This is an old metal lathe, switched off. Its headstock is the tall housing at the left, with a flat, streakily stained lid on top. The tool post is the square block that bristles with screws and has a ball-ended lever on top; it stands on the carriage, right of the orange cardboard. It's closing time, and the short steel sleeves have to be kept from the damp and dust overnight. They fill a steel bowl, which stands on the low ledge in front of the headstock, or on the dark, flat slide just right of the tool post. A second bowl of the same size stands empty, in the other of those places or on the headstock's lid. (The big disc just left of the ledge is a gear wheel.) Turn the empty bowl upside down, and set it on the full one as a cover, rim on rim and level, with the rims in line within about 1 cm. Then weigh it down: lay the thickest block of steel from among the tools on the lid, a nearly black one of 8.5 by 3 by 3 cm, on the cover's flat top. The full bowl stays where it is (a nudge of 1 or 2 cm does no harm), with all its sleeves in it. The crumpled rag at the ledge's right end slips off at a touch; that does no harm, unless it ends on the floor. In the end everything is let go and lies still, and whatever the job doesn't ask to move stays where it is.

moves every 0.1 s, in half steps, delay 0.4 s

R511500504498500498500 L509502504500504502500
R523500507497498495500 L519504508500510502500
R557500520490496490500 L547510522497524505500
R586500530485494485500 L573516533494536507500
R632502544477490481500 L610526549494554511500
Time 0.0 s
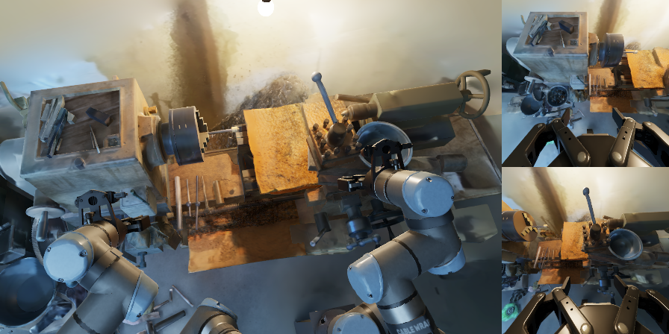C565 R571706341491587548599501517088 L419710311493589545598498519087

R666502555471486480500 L640534562493568515500
R698504561468478485500 L667540569492580517500
R717504567468474489500 L683542574494586519500
R729506568472468498500 L695544575496590522487
R737506569476464505500 L701544574498590522487
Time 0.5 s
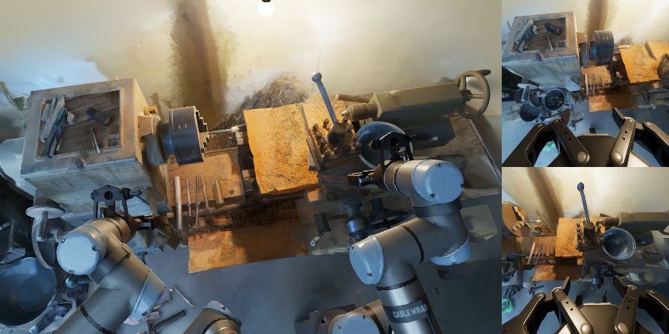C565 R581706345495590542598496520088 L427712314496590544600502506087

R739506570487460512500 L704544573501590523479
R741506568495458515500 L706544571503588523479
R740506566507454518500 L706544569505584526480
R738508563514452519500 L709542567507582526484
R715508557521456519500 L709540566511578527481
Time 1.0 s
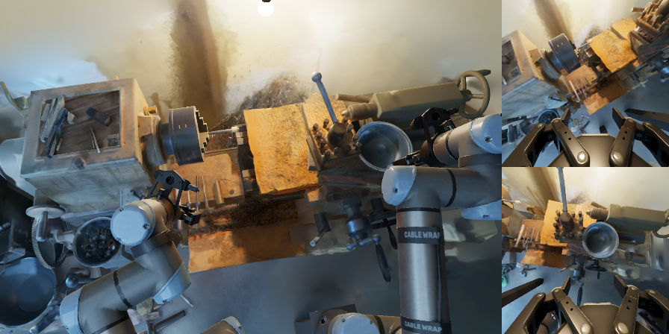C565 R612707355495596527594495534088 L454718325506591541592511462082

R694506550523460515500 L709540564513576527483
R650506537522468513500 L710542562517572526481
R613504527519476508500 L712542560519570526483
R574504517513484505500 L713544558521566525481
R543502511508490502500 L713544554522562523483
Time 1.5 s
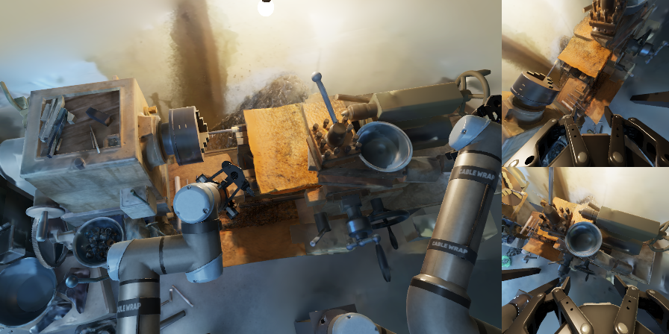C565 R646707365480594526584502555088 L484724336512591539565523428059

R524502505504496501500 L712546552524558523487
R512500502 L712546552526556522489
R506500501 L712546552530552521495
L712544552532550521500
L714542552535546519500
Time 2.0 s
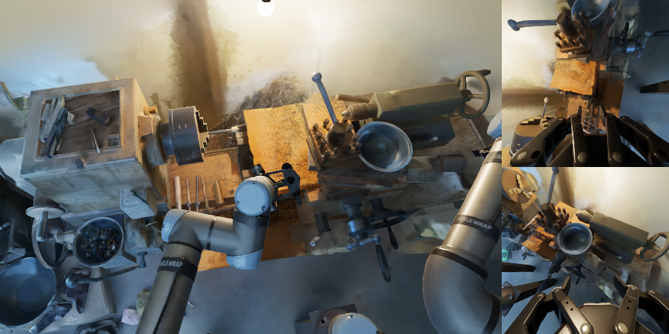C565 R662708369473591532576500565088 L515731345514589543532537413037

L714538552537542518500
L714536550540540516500
L715536548540536514500
L714538544540534512500
L710542541541530510500
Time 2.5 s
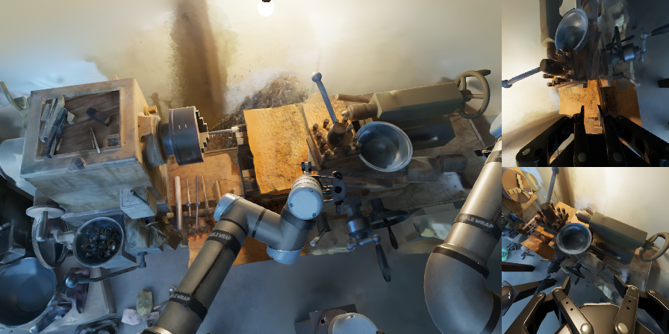C565 R664708369473591532576500565088 L547737353518583552504553415030

L686548536537524508500
L663554533533520507500
L621552529524514505500
L585548526516510503500
L551534519510506502500
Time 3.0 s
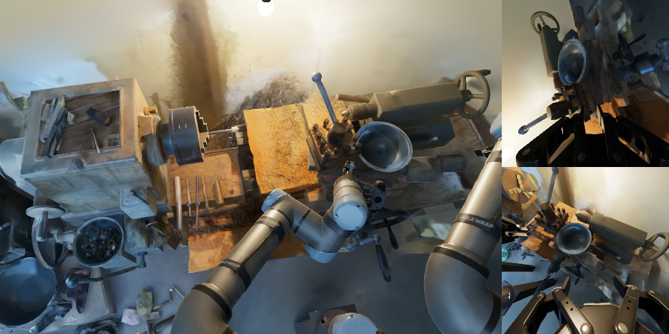C565 R664708369473591532576500565088 L575742360522574564486567427030

L528522512
L515512507
L507506504
L504504501
hold
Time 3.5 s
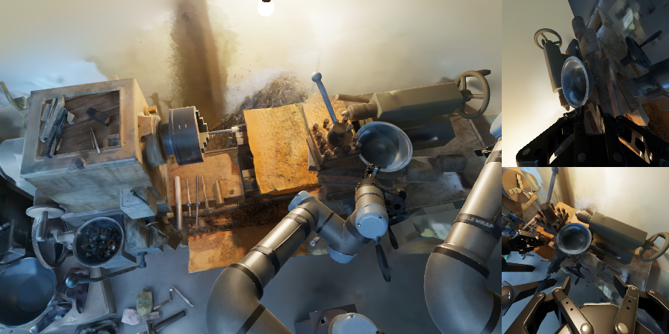C565 R664708369473591532576500565088 L595750365526565571478576439030

hold
hold
hold
hold
hold
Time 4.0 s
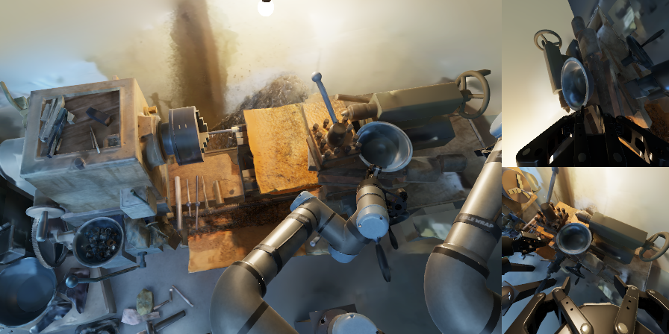C565 R664708369473591532576500565088 L597751365526564572477577440030

L507504506502500498500
L514510509
L530524521507500495494
L543536529511500494494
L552542535516500493492
L554544538518500493490
L549540539518500493500
L543534538518500493500
L536528534518500493500
L531524529516500493500
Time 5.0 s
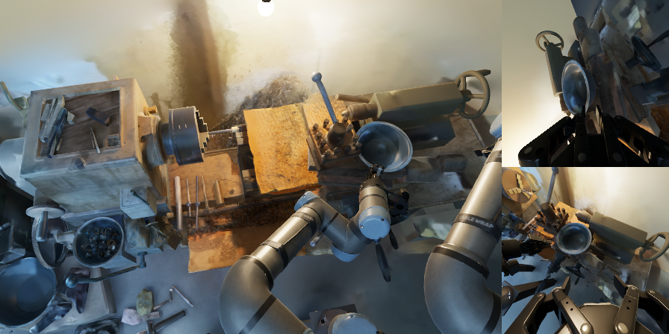C565 R664708369473591532576500565088 L601755369528561575479580443024

L520516521511500496480
L514510513509500498480
L507506507504500499480
L503504505
L502502502502500500492
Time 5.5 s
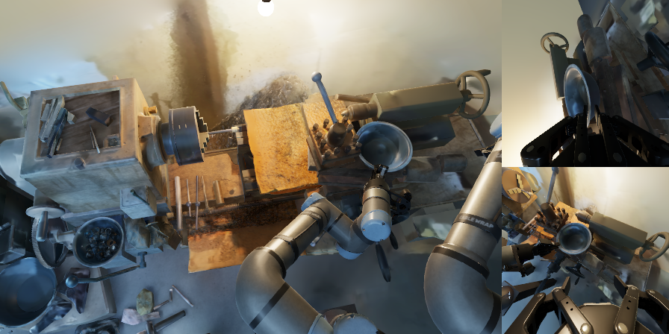C565 R664708369473591532576500565088 L608760374530553580482585451020

hold
hold
hold
hold
hold
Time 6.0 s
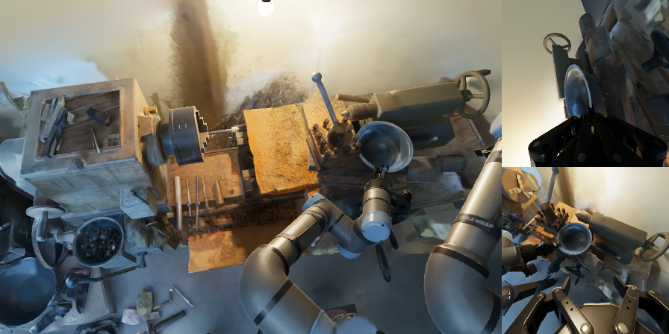C565 R664708369473591532576500565088 L609760375530550581482587453002

L500492498
L502480498
L506446499499500496497
L510414500499500494497
L504364509503500474497
L498324520507502455497
L472304529514504431497
L447290538518508412497
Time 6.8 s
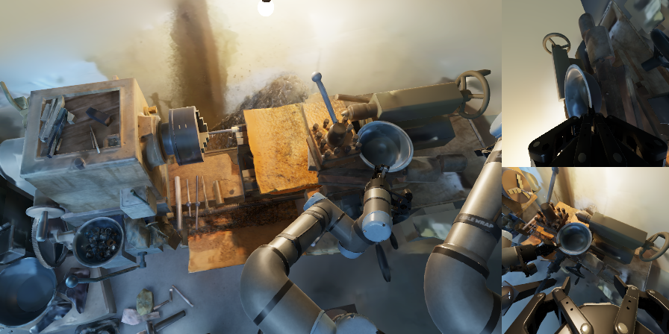C565 R664708369473591532576500565088 L609760375530550581482586453002

L412296531522510402497
L383306525523512399497
L349330510522512402497
L327350499521512410497
L306382489515510419497
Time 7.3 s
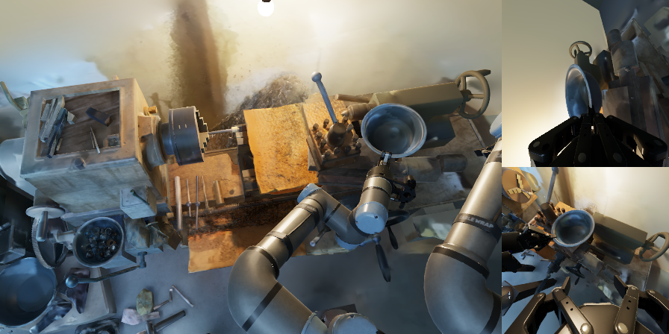C565 R664708369473591532576500565088 L608736379542538582504590457002

L291406482511506429497
L284432476505502438497
L279452473500498443497
L276468468496496448497
L276480466494492450497
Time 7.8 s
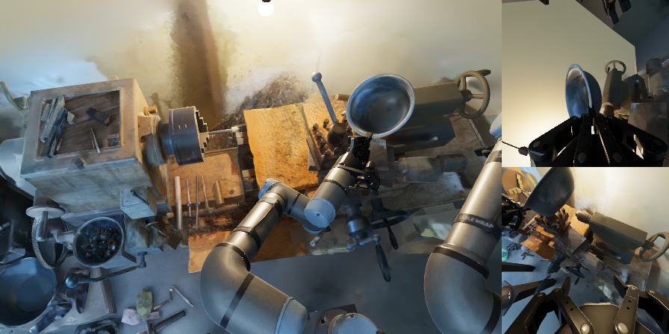C565 R664708369473591532576500565088 L586713381557505582545582464002

L275488464494490452497
L275494462491488453497
L275498460493486456497
L276500458493484456497
L276498456497482456497
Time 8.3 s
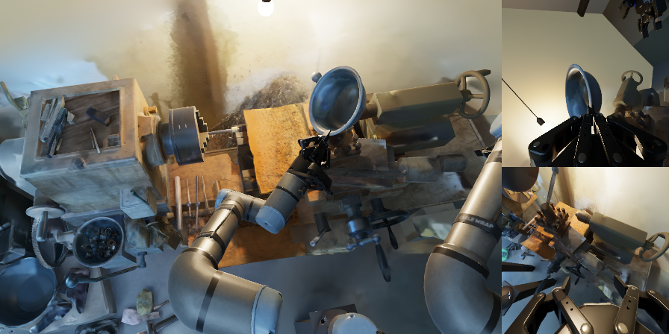C565 R664708369473591532576500565088 L553707378555488583567565465002

L277498454499482455497
L277496452505480456497
L277496450507478457497
L280494447510476459497
L281494445514476460497
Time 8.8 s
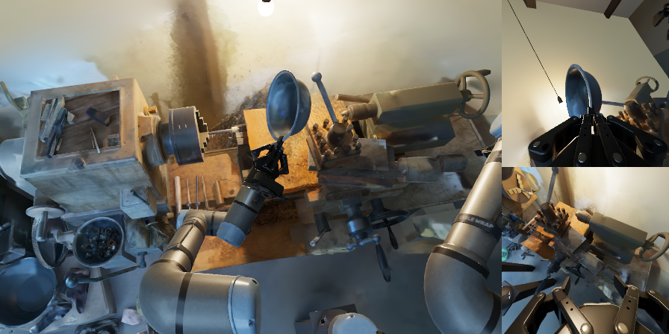C565 R664708369473591532576500565088 L519708373544480587583546468002

L282494439518474461497
L283496435522474462497
L284502427525474460497
L286504419527474461497
L290506410531474459497
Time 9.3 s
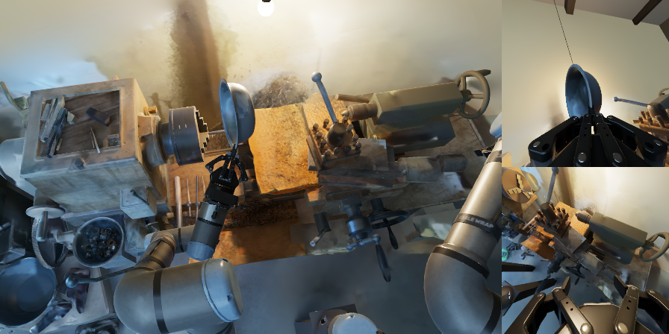C565 R664708369473591532576500565088 L486708367528469591594527480002

L294508400535474460497
L302512390537474461497
L306518380539476461497
L314528372541478459497
L319538367543480458497
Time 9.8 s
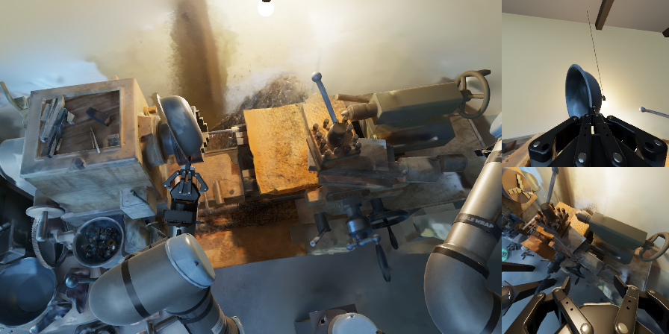C565 R664708369473591532576500565088 L453708356507454588600508496002

L328554364542484456497
L334568364540488455497
L341588369534492452497
L344604376531496447497
L350624394524500442497
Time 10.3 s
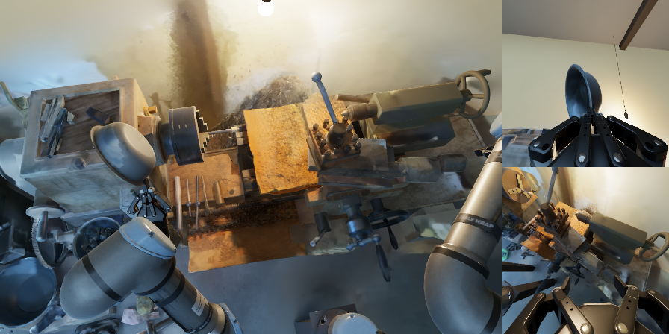C565 R664708369473591532576500565088 L423712339485438577599486508002

L356640407517504436497
L364658425512508431497
L372672439507510426497
L383684451504512421497
L394694462503514417497
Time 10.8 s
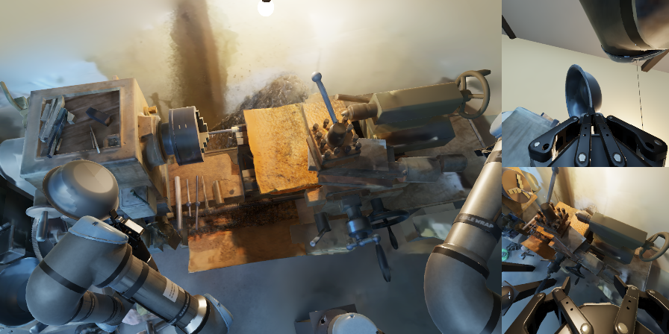C565 R664708369473591532576500565088 L401724322467432565592462508002

L407702467502514413497
L420708471502516409497
L436712475505514407497
L450714477507514407497
L467698481509512416497
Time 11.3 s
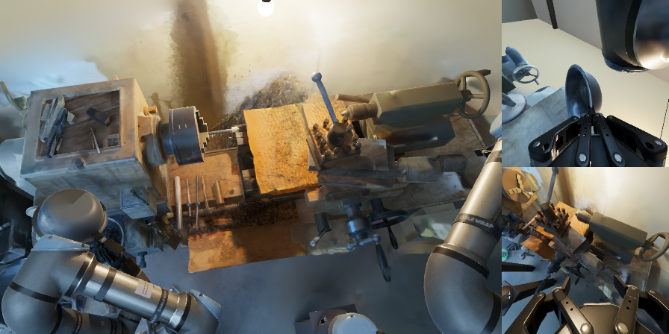C565 R664708369473591532576500565088 L380752312444448565569428501002

L481680484509510426497
L490640488507508444497
L498606491506506460497
L499566496503504476497
L500538498503502486497
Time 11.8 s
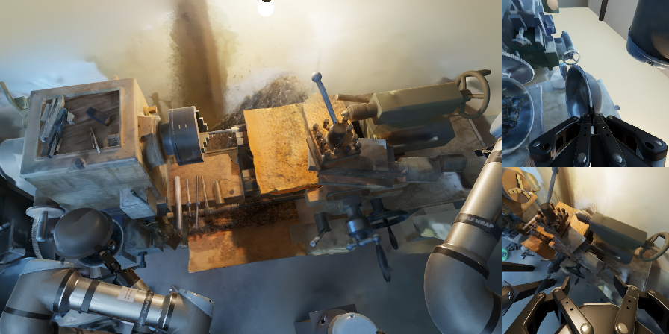C565 R664708369473591532576500565088 L370783308432477569529404496002

L500518500502502492497
L500508500
hold
hold
hold
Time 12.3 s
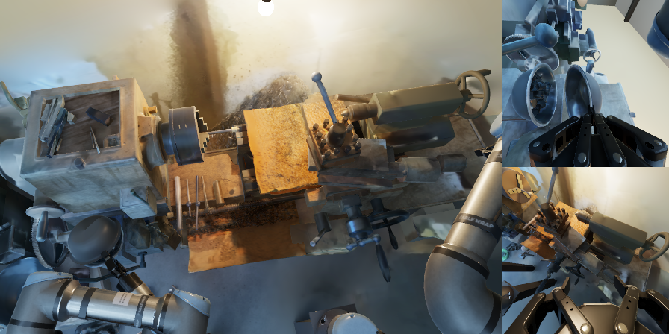C565 R664708369473591532576500565088 L369799307430489571508401493002

hold
hold
hold
L498506500503498505497
L496516499507498507497
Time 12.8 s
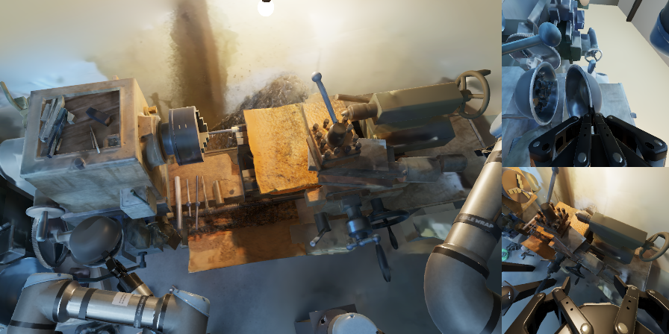C565 R664708369473591532576500565088 L369800307430490571507401492002

L492538498518498514497
L492560500527498520497
L488580500535498528497
L488594500543498531497
L488600498544498534497
L488602498546500534497
L495592495536500526497
L500582492527500520497
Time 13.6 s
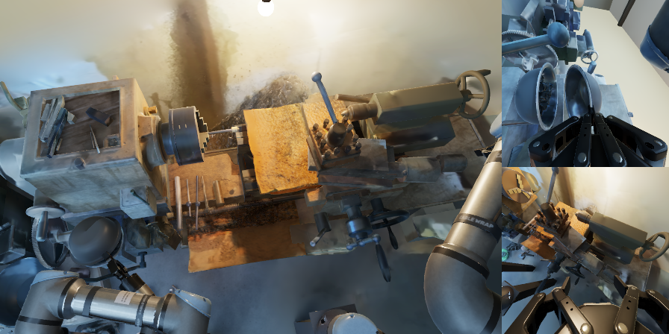C565 R664708369473591532576500565088 L368806307431478569515403483002

L506570491516500511497
L508560489509500506497
L510548492505500503497
L507540493
L505532495
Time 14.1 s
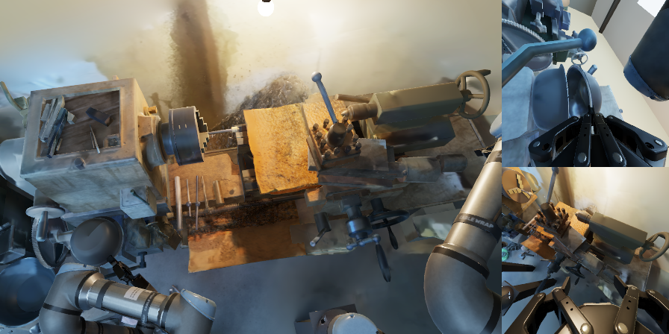C565 R664708369473591532576500565088 L366820307436454561529411464002

L503528496
L502520498500500500533
L502512500500500500533
L500508500500500500533
L500504500500500500533
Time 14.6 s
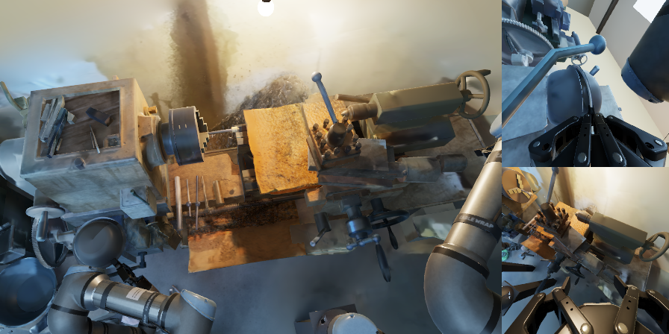C565 R664708369473591532576500565088 L367827305437451560531413461002

L500506500493500494522
L500508500487500491509
L500512498475500481500
L500514498464502474500
L498516498457502469500
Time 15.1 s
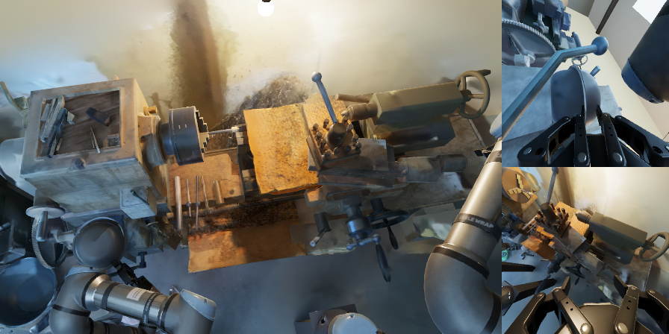C565 R664708369473591532576500565088 L367829305437451560531413461031

L499516496452502466500
L496512497456502466500
L496510499459502469500
L493504503470502476500
L493498507479502483500
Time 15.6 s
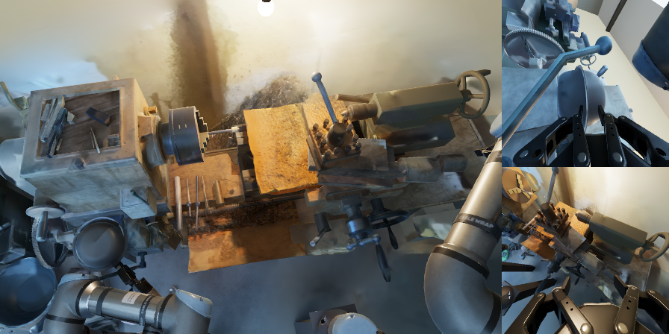C565 R664708369473591532576500565088 L367831305433466566522406474035

L490494510484500489500
L487492512489500492500
L487490514491500492500
L487490514491500492500
L487490514493500493500
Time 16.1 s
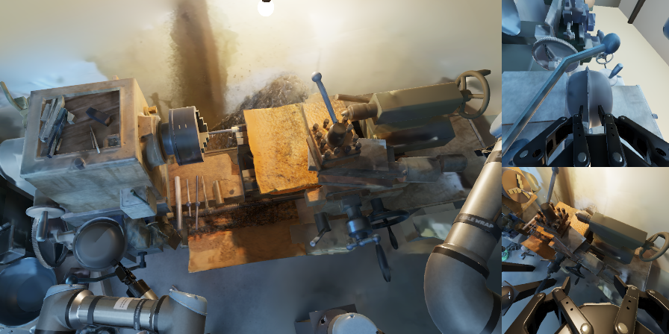C565 R664708369473591532576500565088 L366832305430489571507401492035

L487490514493500494500
L487490514493500494500
L487490512493500494500
L492492509495500495500
L494494507
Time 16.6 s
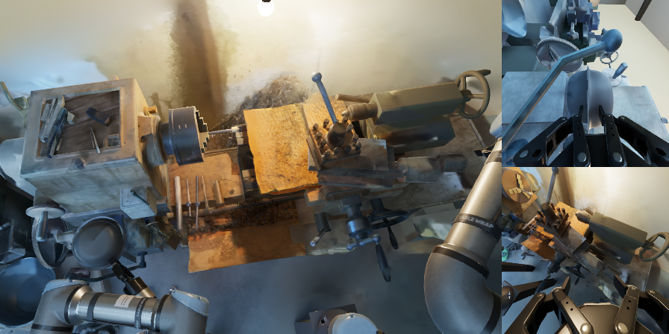C565 R664708369473591532576500565088 L364831307430496571503400497036

L497496504
L498498502
hold
hold
hold
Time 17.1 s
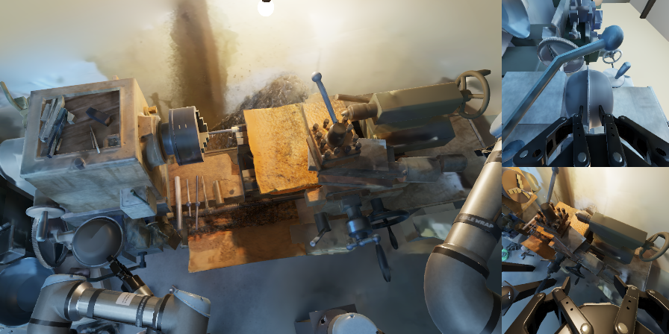C565 R664708369473591532576500565088 L363830309430500571500400499036

L497498504
L495498505
L494500509
L492500511
L492500509
L495500505
L497500504
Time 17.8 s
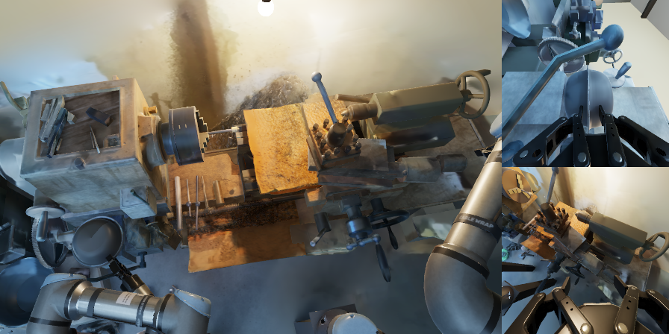C565 R664708369473591532576500565088 L362830309430500571500400500036

hold
hold
hold
hold
L508500491
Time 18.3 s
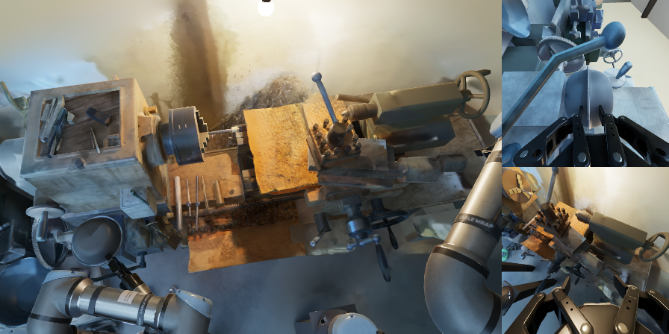C565 R664708369473591532576500565088 L362830310430500571499400500036

L516502481
L522484464497500505500
L529468447496502507500
L492430429483504523500
L456400415473508539500
L426366422464516546506
L406340432459522549506
L415322474466528536510
L430308512471530523510
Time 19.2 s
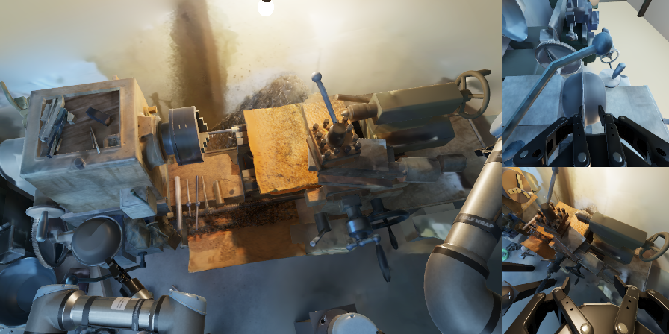C565 R664708369473591532576500565088 L363826304430499572504400502036

L453306560480530510508
L472306594484528499506
L493314625485526493506
L504320642484522490505
L511322647479516492506
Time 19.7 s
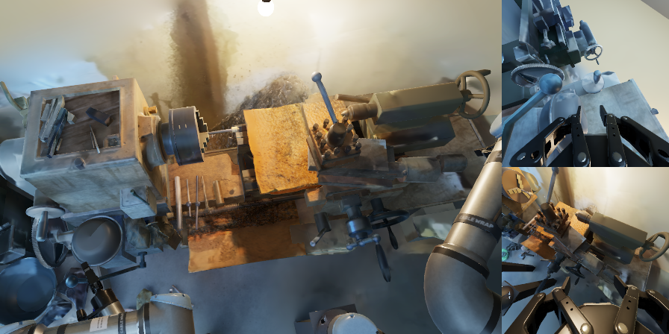C565 R664708369473591532576500565088 L352806297438498578525405517042

L512324650475512495505
L509320643471506500506
L506316638469500504505
L504310629464496507506
L503306625462494508506
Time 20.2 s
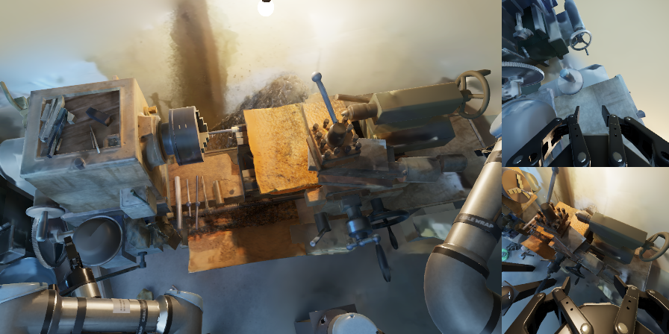C565 R664708369473591532576500565088 L347777313449506586526406522050

L511308625456494507500
L521310627450496504500
L537328636443498500500
L550342645436502495500
L568370657426506493500
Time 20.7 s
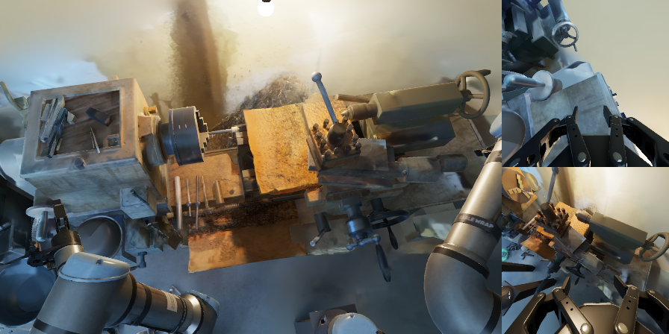C565 R664708369473591532576500565088 L347747336450520584527412538057

L582390666417510489500
L599416676408514491500
L610436682402518492500
L620458680398520499500
L628474680395524505500
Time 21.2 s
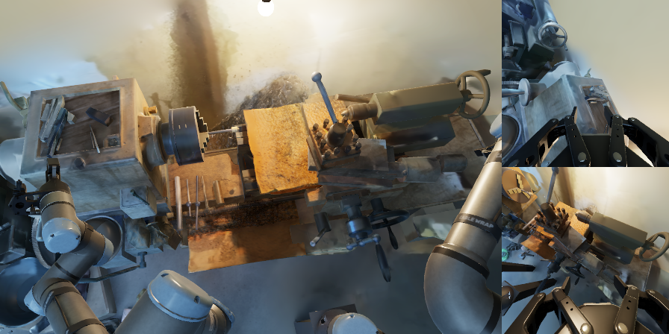C565 R664708369473591532576500565088 L351723358450545574527427563059

L624492660404524511500
L618506641411524514500
L590518606432520513500
L563526578451516510500
L539524549468510508500
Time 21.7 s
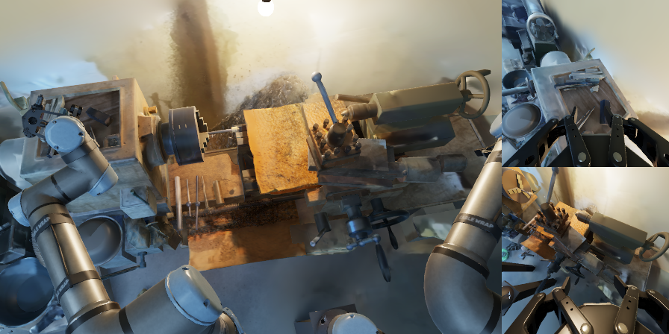C565 R664708369473591532576500565088 L366713385457577547531464588059

L521520529481506504500
L509514514489502502500
L505510507
L501508504
L500508502
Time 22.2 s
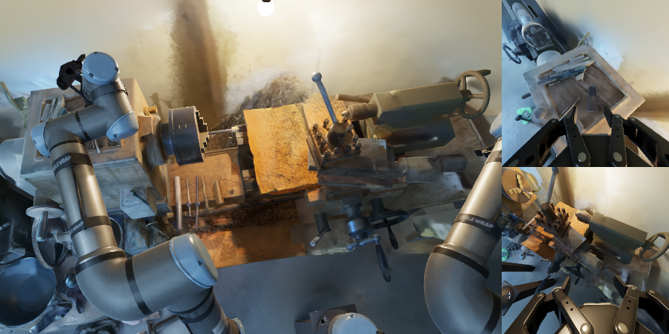C565 R664708369473591532576500565088 L379714401455586523541497591059

L500506502
L500506502
hold
hold
hold
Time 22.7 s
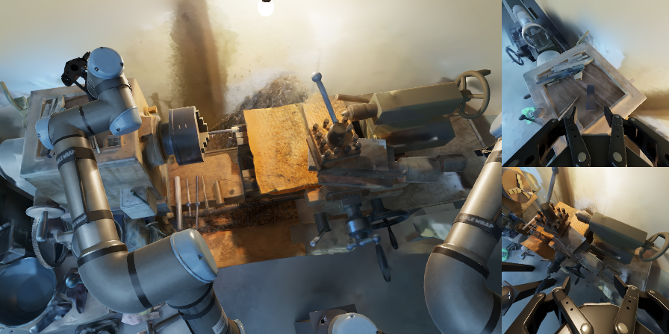C565 R664708369473591532576500565088 L380715402455587521542500591059

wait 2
L496506501
L491514504
L479532512
L470552518
L465562521500498500500
L463568521
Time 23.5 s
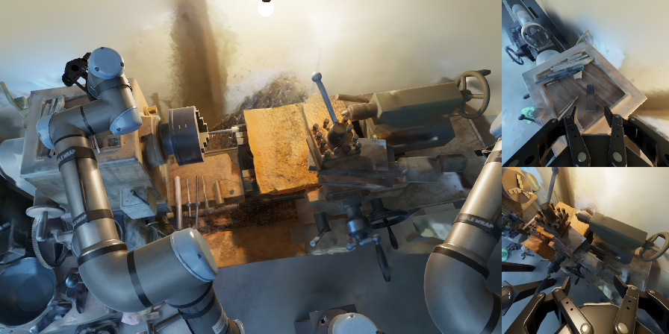C565 R664708369473591532576500565088 L380716402455587521542500591059

L466566517500498500495
L471562514500498500495
L473558513500498500492
L475554511500500500492
L478548510500500500494
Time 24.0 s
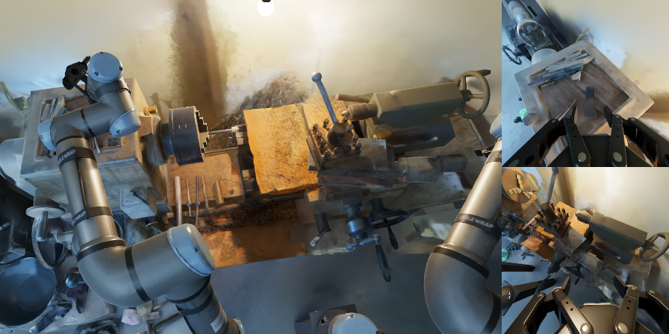C565 R664708369473591532576500565088 L376723405455587521541500591059

L480544508500500500495
L487532505
L491520502
L494512501498500500460
L496506499498500500460
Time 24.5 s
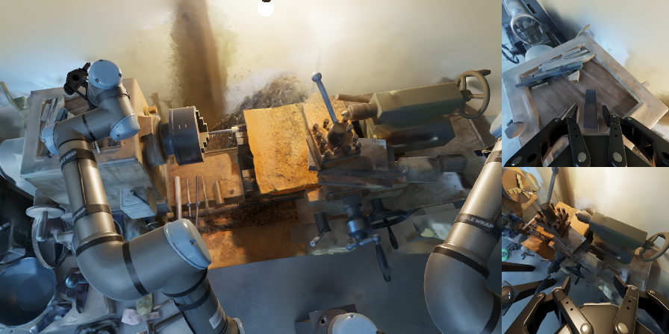C565 R664708369473591532576500565088 L372731407454587521541500591052

L498504500498500500460
hold
L498500500500500500462
L498500500500500500471
L498500500500500500470
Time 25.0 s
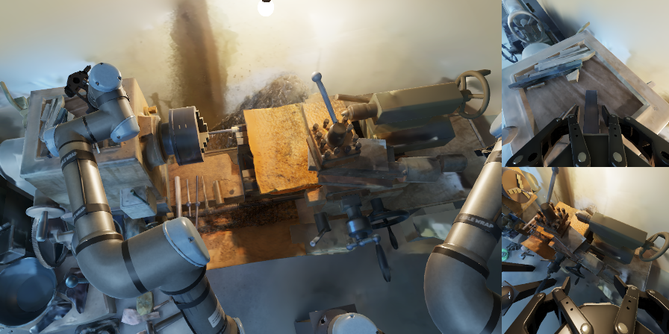C565 R664708369473591532576500565088 L371734407454587520541500591044

L498488500500500500470
L500478498
L504448482500502502490
L506422469500506502490
L512404421501512506490
L517394379500518508490
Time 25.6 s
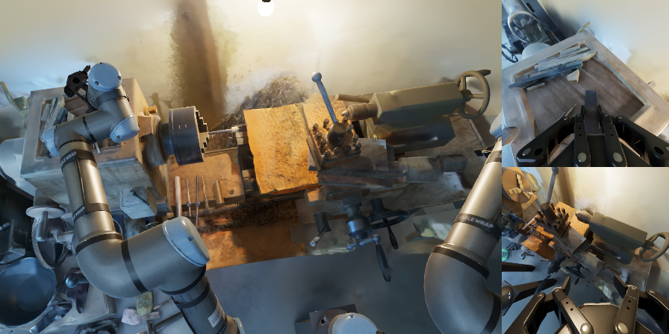C565 R664708369473591532576500565088 L370734407455587520541500591029

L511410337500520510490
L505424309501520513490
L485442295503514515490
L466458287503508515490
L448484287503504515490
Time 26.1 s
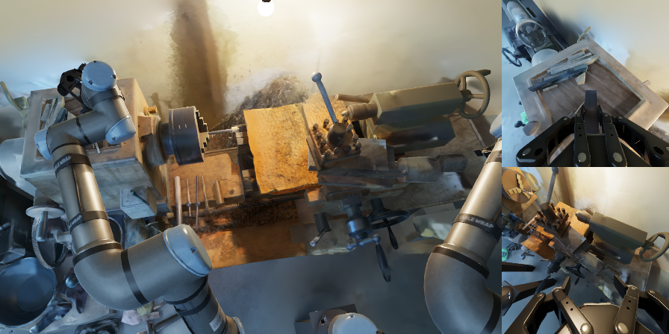C565 R664708369473591532576500565088 L371725400454586521544502590029

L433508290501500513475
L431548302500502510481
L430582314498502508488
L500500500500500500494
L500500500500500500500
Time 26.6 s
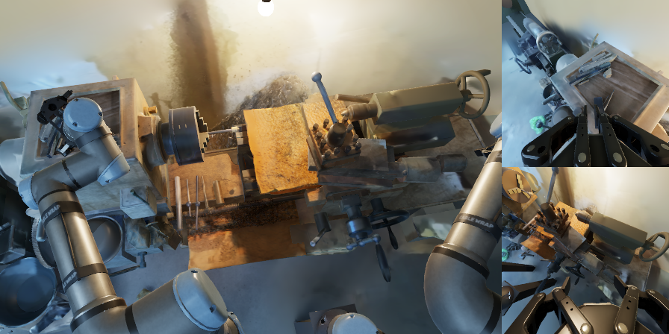C565 R664708369473591532576500565088 L368717370450583525550504586015

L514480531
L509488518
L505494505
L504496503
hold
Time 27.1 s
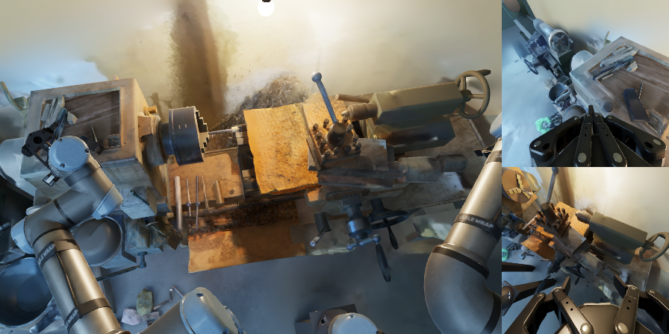C565 R664708369473591532576500565088 L361721353448582525550506586000

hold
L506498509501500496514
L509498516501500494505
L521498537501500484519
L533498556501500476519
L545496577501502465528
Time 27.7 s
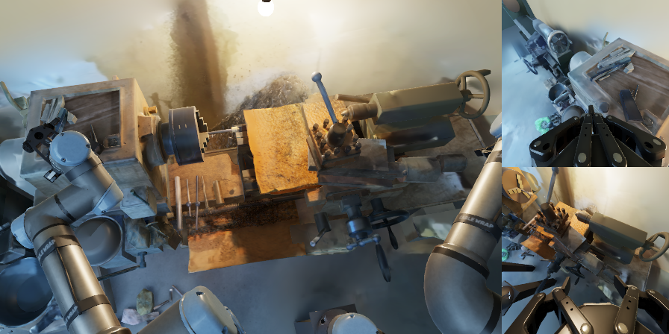C565 R664708369473591532576500565088 L362720355448582525550506586000

L554496593503502458531
L557496598503502456538
L557496598503502456534
L549496580502500462528
L540496563502500470519
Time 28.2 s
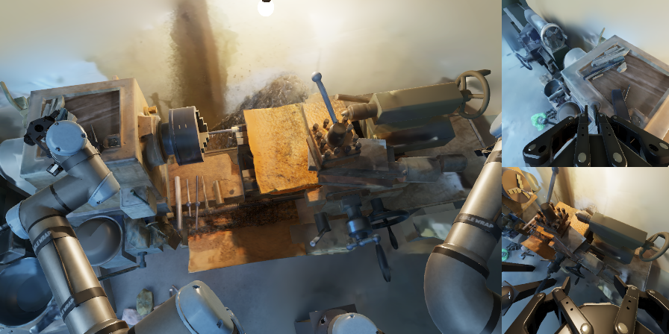C565 R664708369473591532576500565088 L366720361455586525551501586017

L526498542500500480509
L515498526500500488505
L507500514499500494500
L505500507
hold
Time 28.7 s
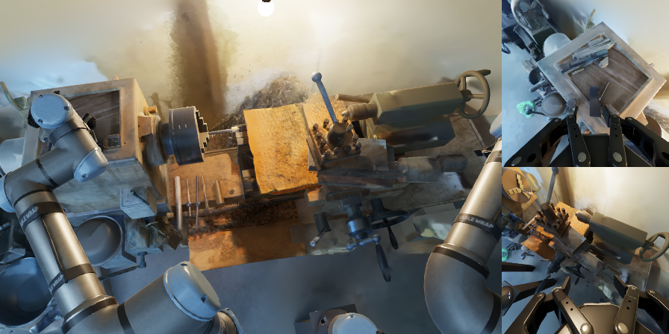C565 R664708369473591532576500565088 L373719374474593527550489586055

hold
hold
hold
hold
hold
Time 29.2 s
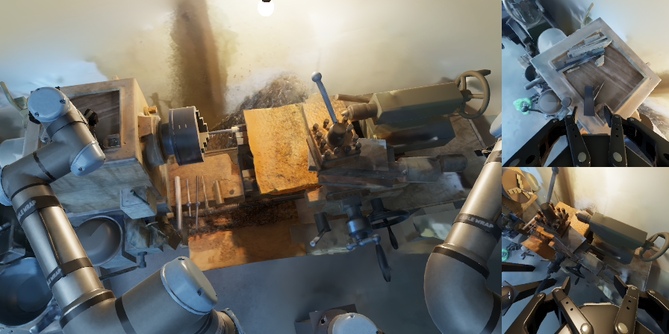C565 R664708369473591532576500565088 L375719376478594526550487586057

L498508500
L496514501
L493534507
L489552512
L487562514
L487568516
L487564516500500500493
L487560514500500500493
L487550512500500500490
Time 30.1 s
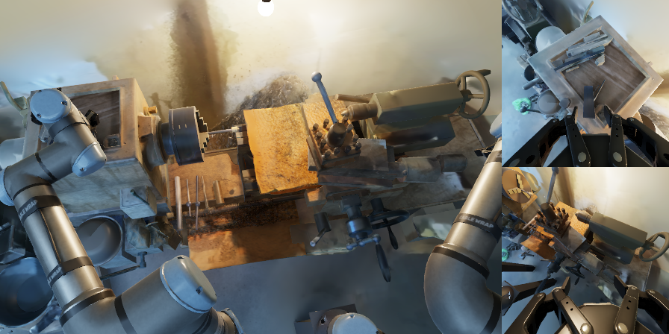C565 R664708369473591532576500565088 L374722377478594526550487586057

L490542510500500500490
L491530506500500500495
L493518503
L496512501500500500460
L498506500500500500460
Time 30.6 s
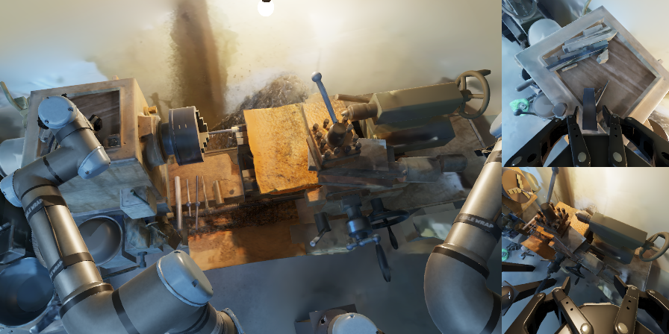C565 R664708369473591532576500565088 L372731379478594527550487586051

L498504500500500500460
hold
L498502500500500500464
L498502500500500500471
L500502500500500500470
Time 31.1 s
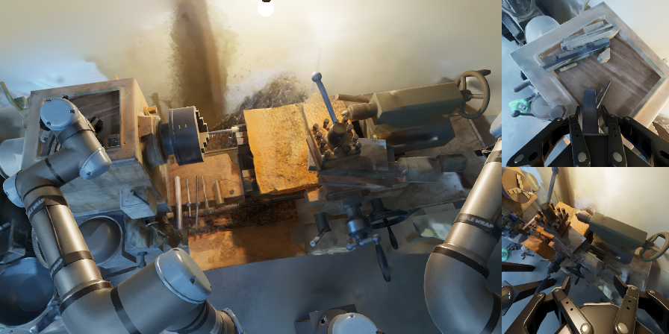C565 R664708369473591532576500565088 L372734380478594527550487586041

L500490500500500500470
L500478500
L499448484501502504490
L500418471505504507490
L495398425510508520490
L491386384514510529490
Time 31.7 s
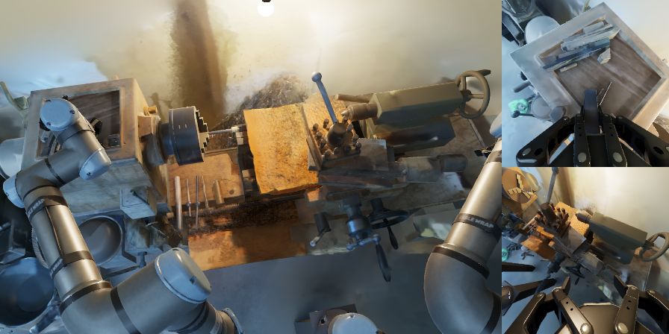C565 R664708369473591532576500565088 L371734380478594527550487586029

L475416344515508538490
L458446318514506542490
L440504316508504538490
L426552323506502532490
L428606353499506522490
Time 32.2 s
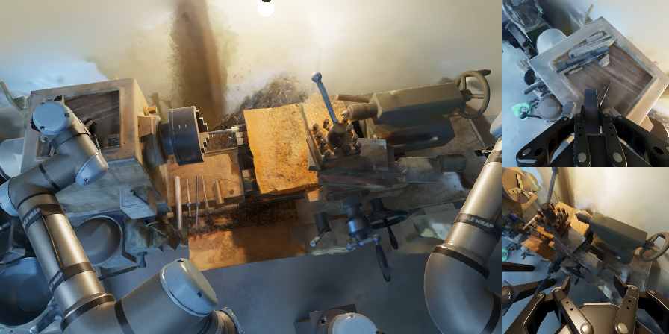C565 R664708369473591532576500565088 L371724373473592530553488584029

L431644378495508515490
L442674404494514509490
L450692424493516505490
L455702440493520503490
L460710449494522501490
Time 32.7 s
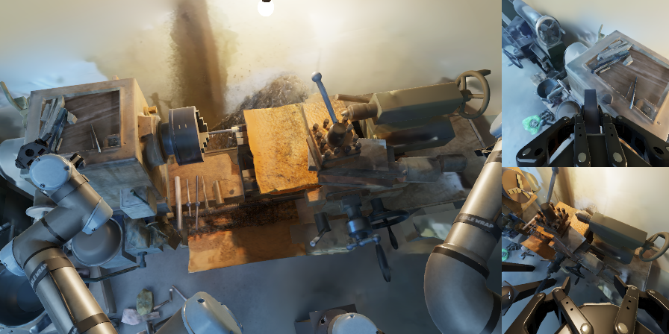C565 R664708369473591532576500565088 L362727347459585534556494582029

L459712453494522499490
L458714455494524499490
L460714455496524499490
L462712455496524499490
L470698459498520500490
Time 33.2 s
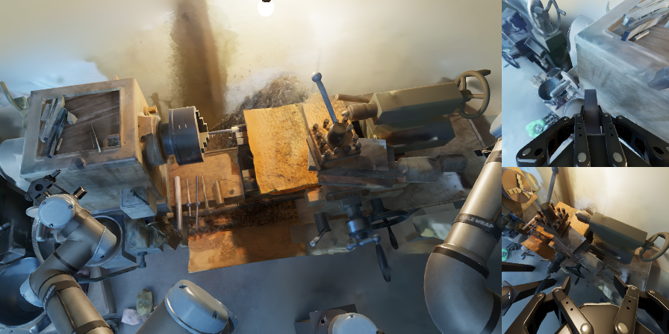C565 R664708369473591532576500565088 L355753336460585534563499578029

L477682463498518500490
L485652472500512500490
L492626480500508500490
L495596487
L497574493
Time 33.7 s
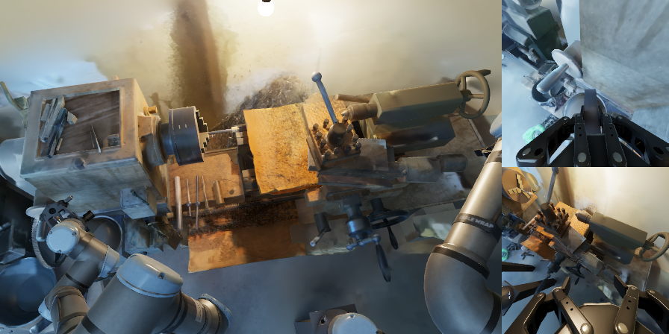C565 R664708369473591532576500565088 L348788329465586536572500569029

L498554498
L498540500
L498526502
L498514502
L498506502
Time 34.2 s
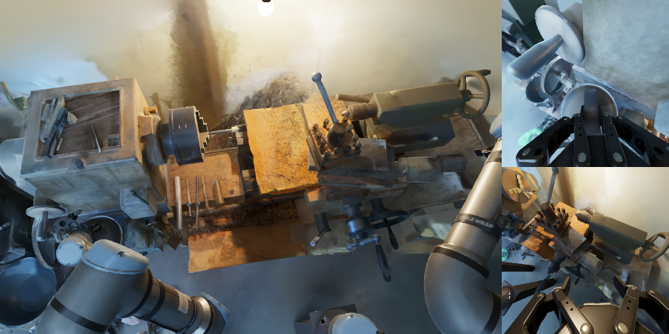C565 R664708369473591532576500565088 L347807326467587538575500566029

hold
hold
L498496502
L498496502
L498496502
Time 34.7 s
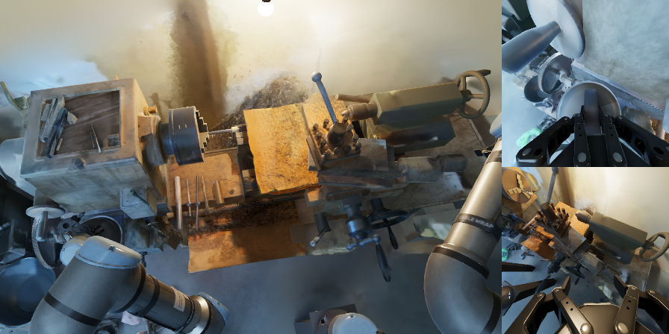C565 R664708369473591532576500565088 L347812325467587538575500566029

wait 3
L498498502500502500525
L500498500500502500525
L500492498500500500525
L503486496500500500525
L508466489500500500522
L513450484498500498507
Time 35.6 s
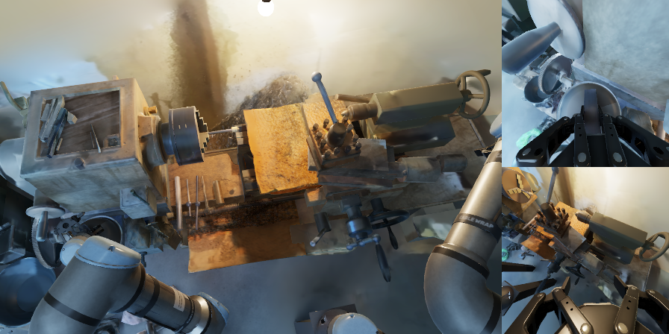C565 R664708369473591532576500565088 L347812326467586538575500566029

L521428478
L526412473
L534396464
L539384457
L539390457
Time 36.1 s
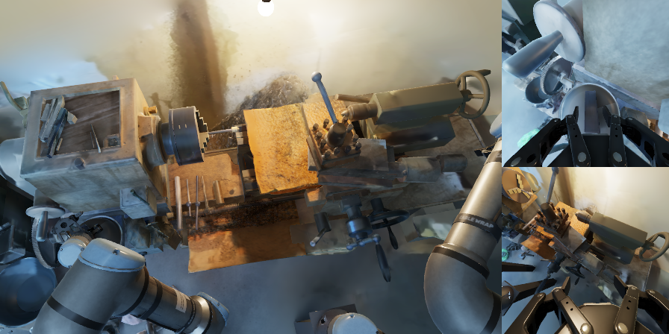C565 R664708369473591532576500565088 L347808325467586538576500565054

L539398459
L532422466
L526442475
L518464483
L513482488
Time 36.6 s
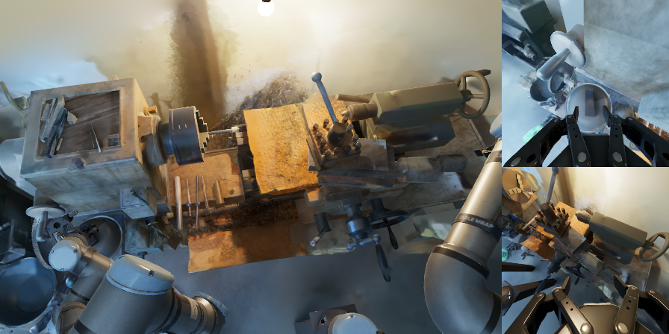C565 R664708369473591532576500565088 L351791320467587538576500565054

L507494493
L505500495
L505502497
L502504498
L502504498
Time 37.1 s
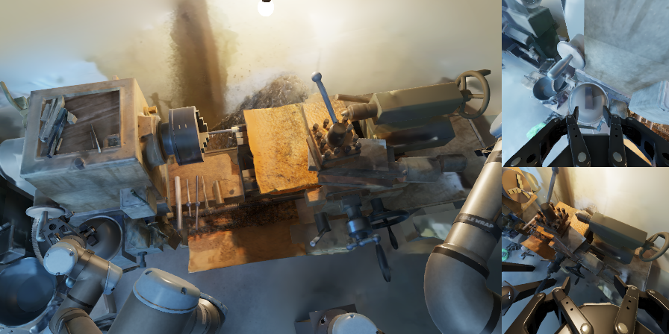C565 R664708369473591532576500565088 L354782317467587538576500565054

L502504498
hold
hold
hold
hold
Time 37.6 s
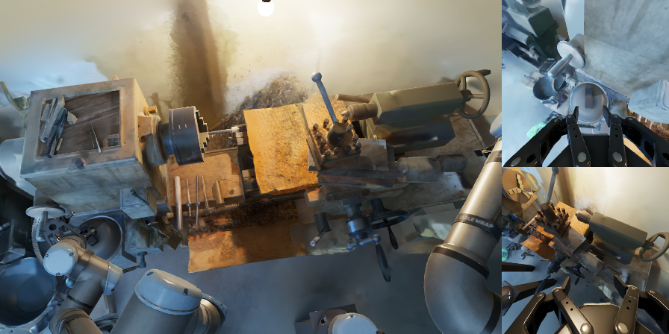C565 R664708369473591532576500565088 L355782316468587538576500565054

hold
hold
hold
hold
hold
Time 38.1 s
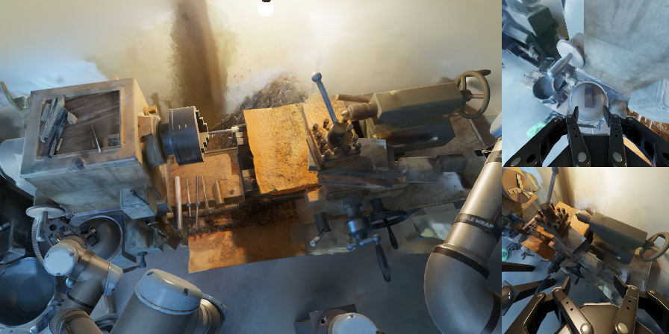C565 R664708369473591532576500565088 L355782316468587538576500565054

hold
hold
hold
hold
hold
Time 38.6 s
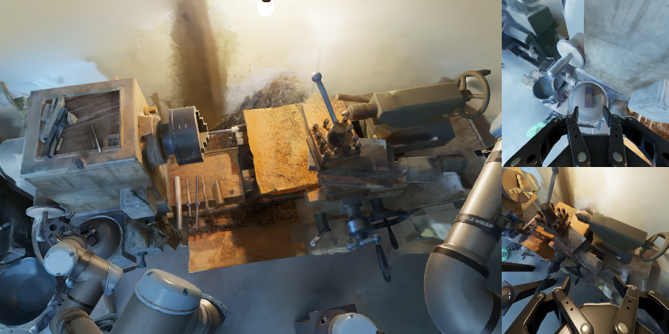C565 R664708369473591532576500565088 L355782316468587538576500565054

done
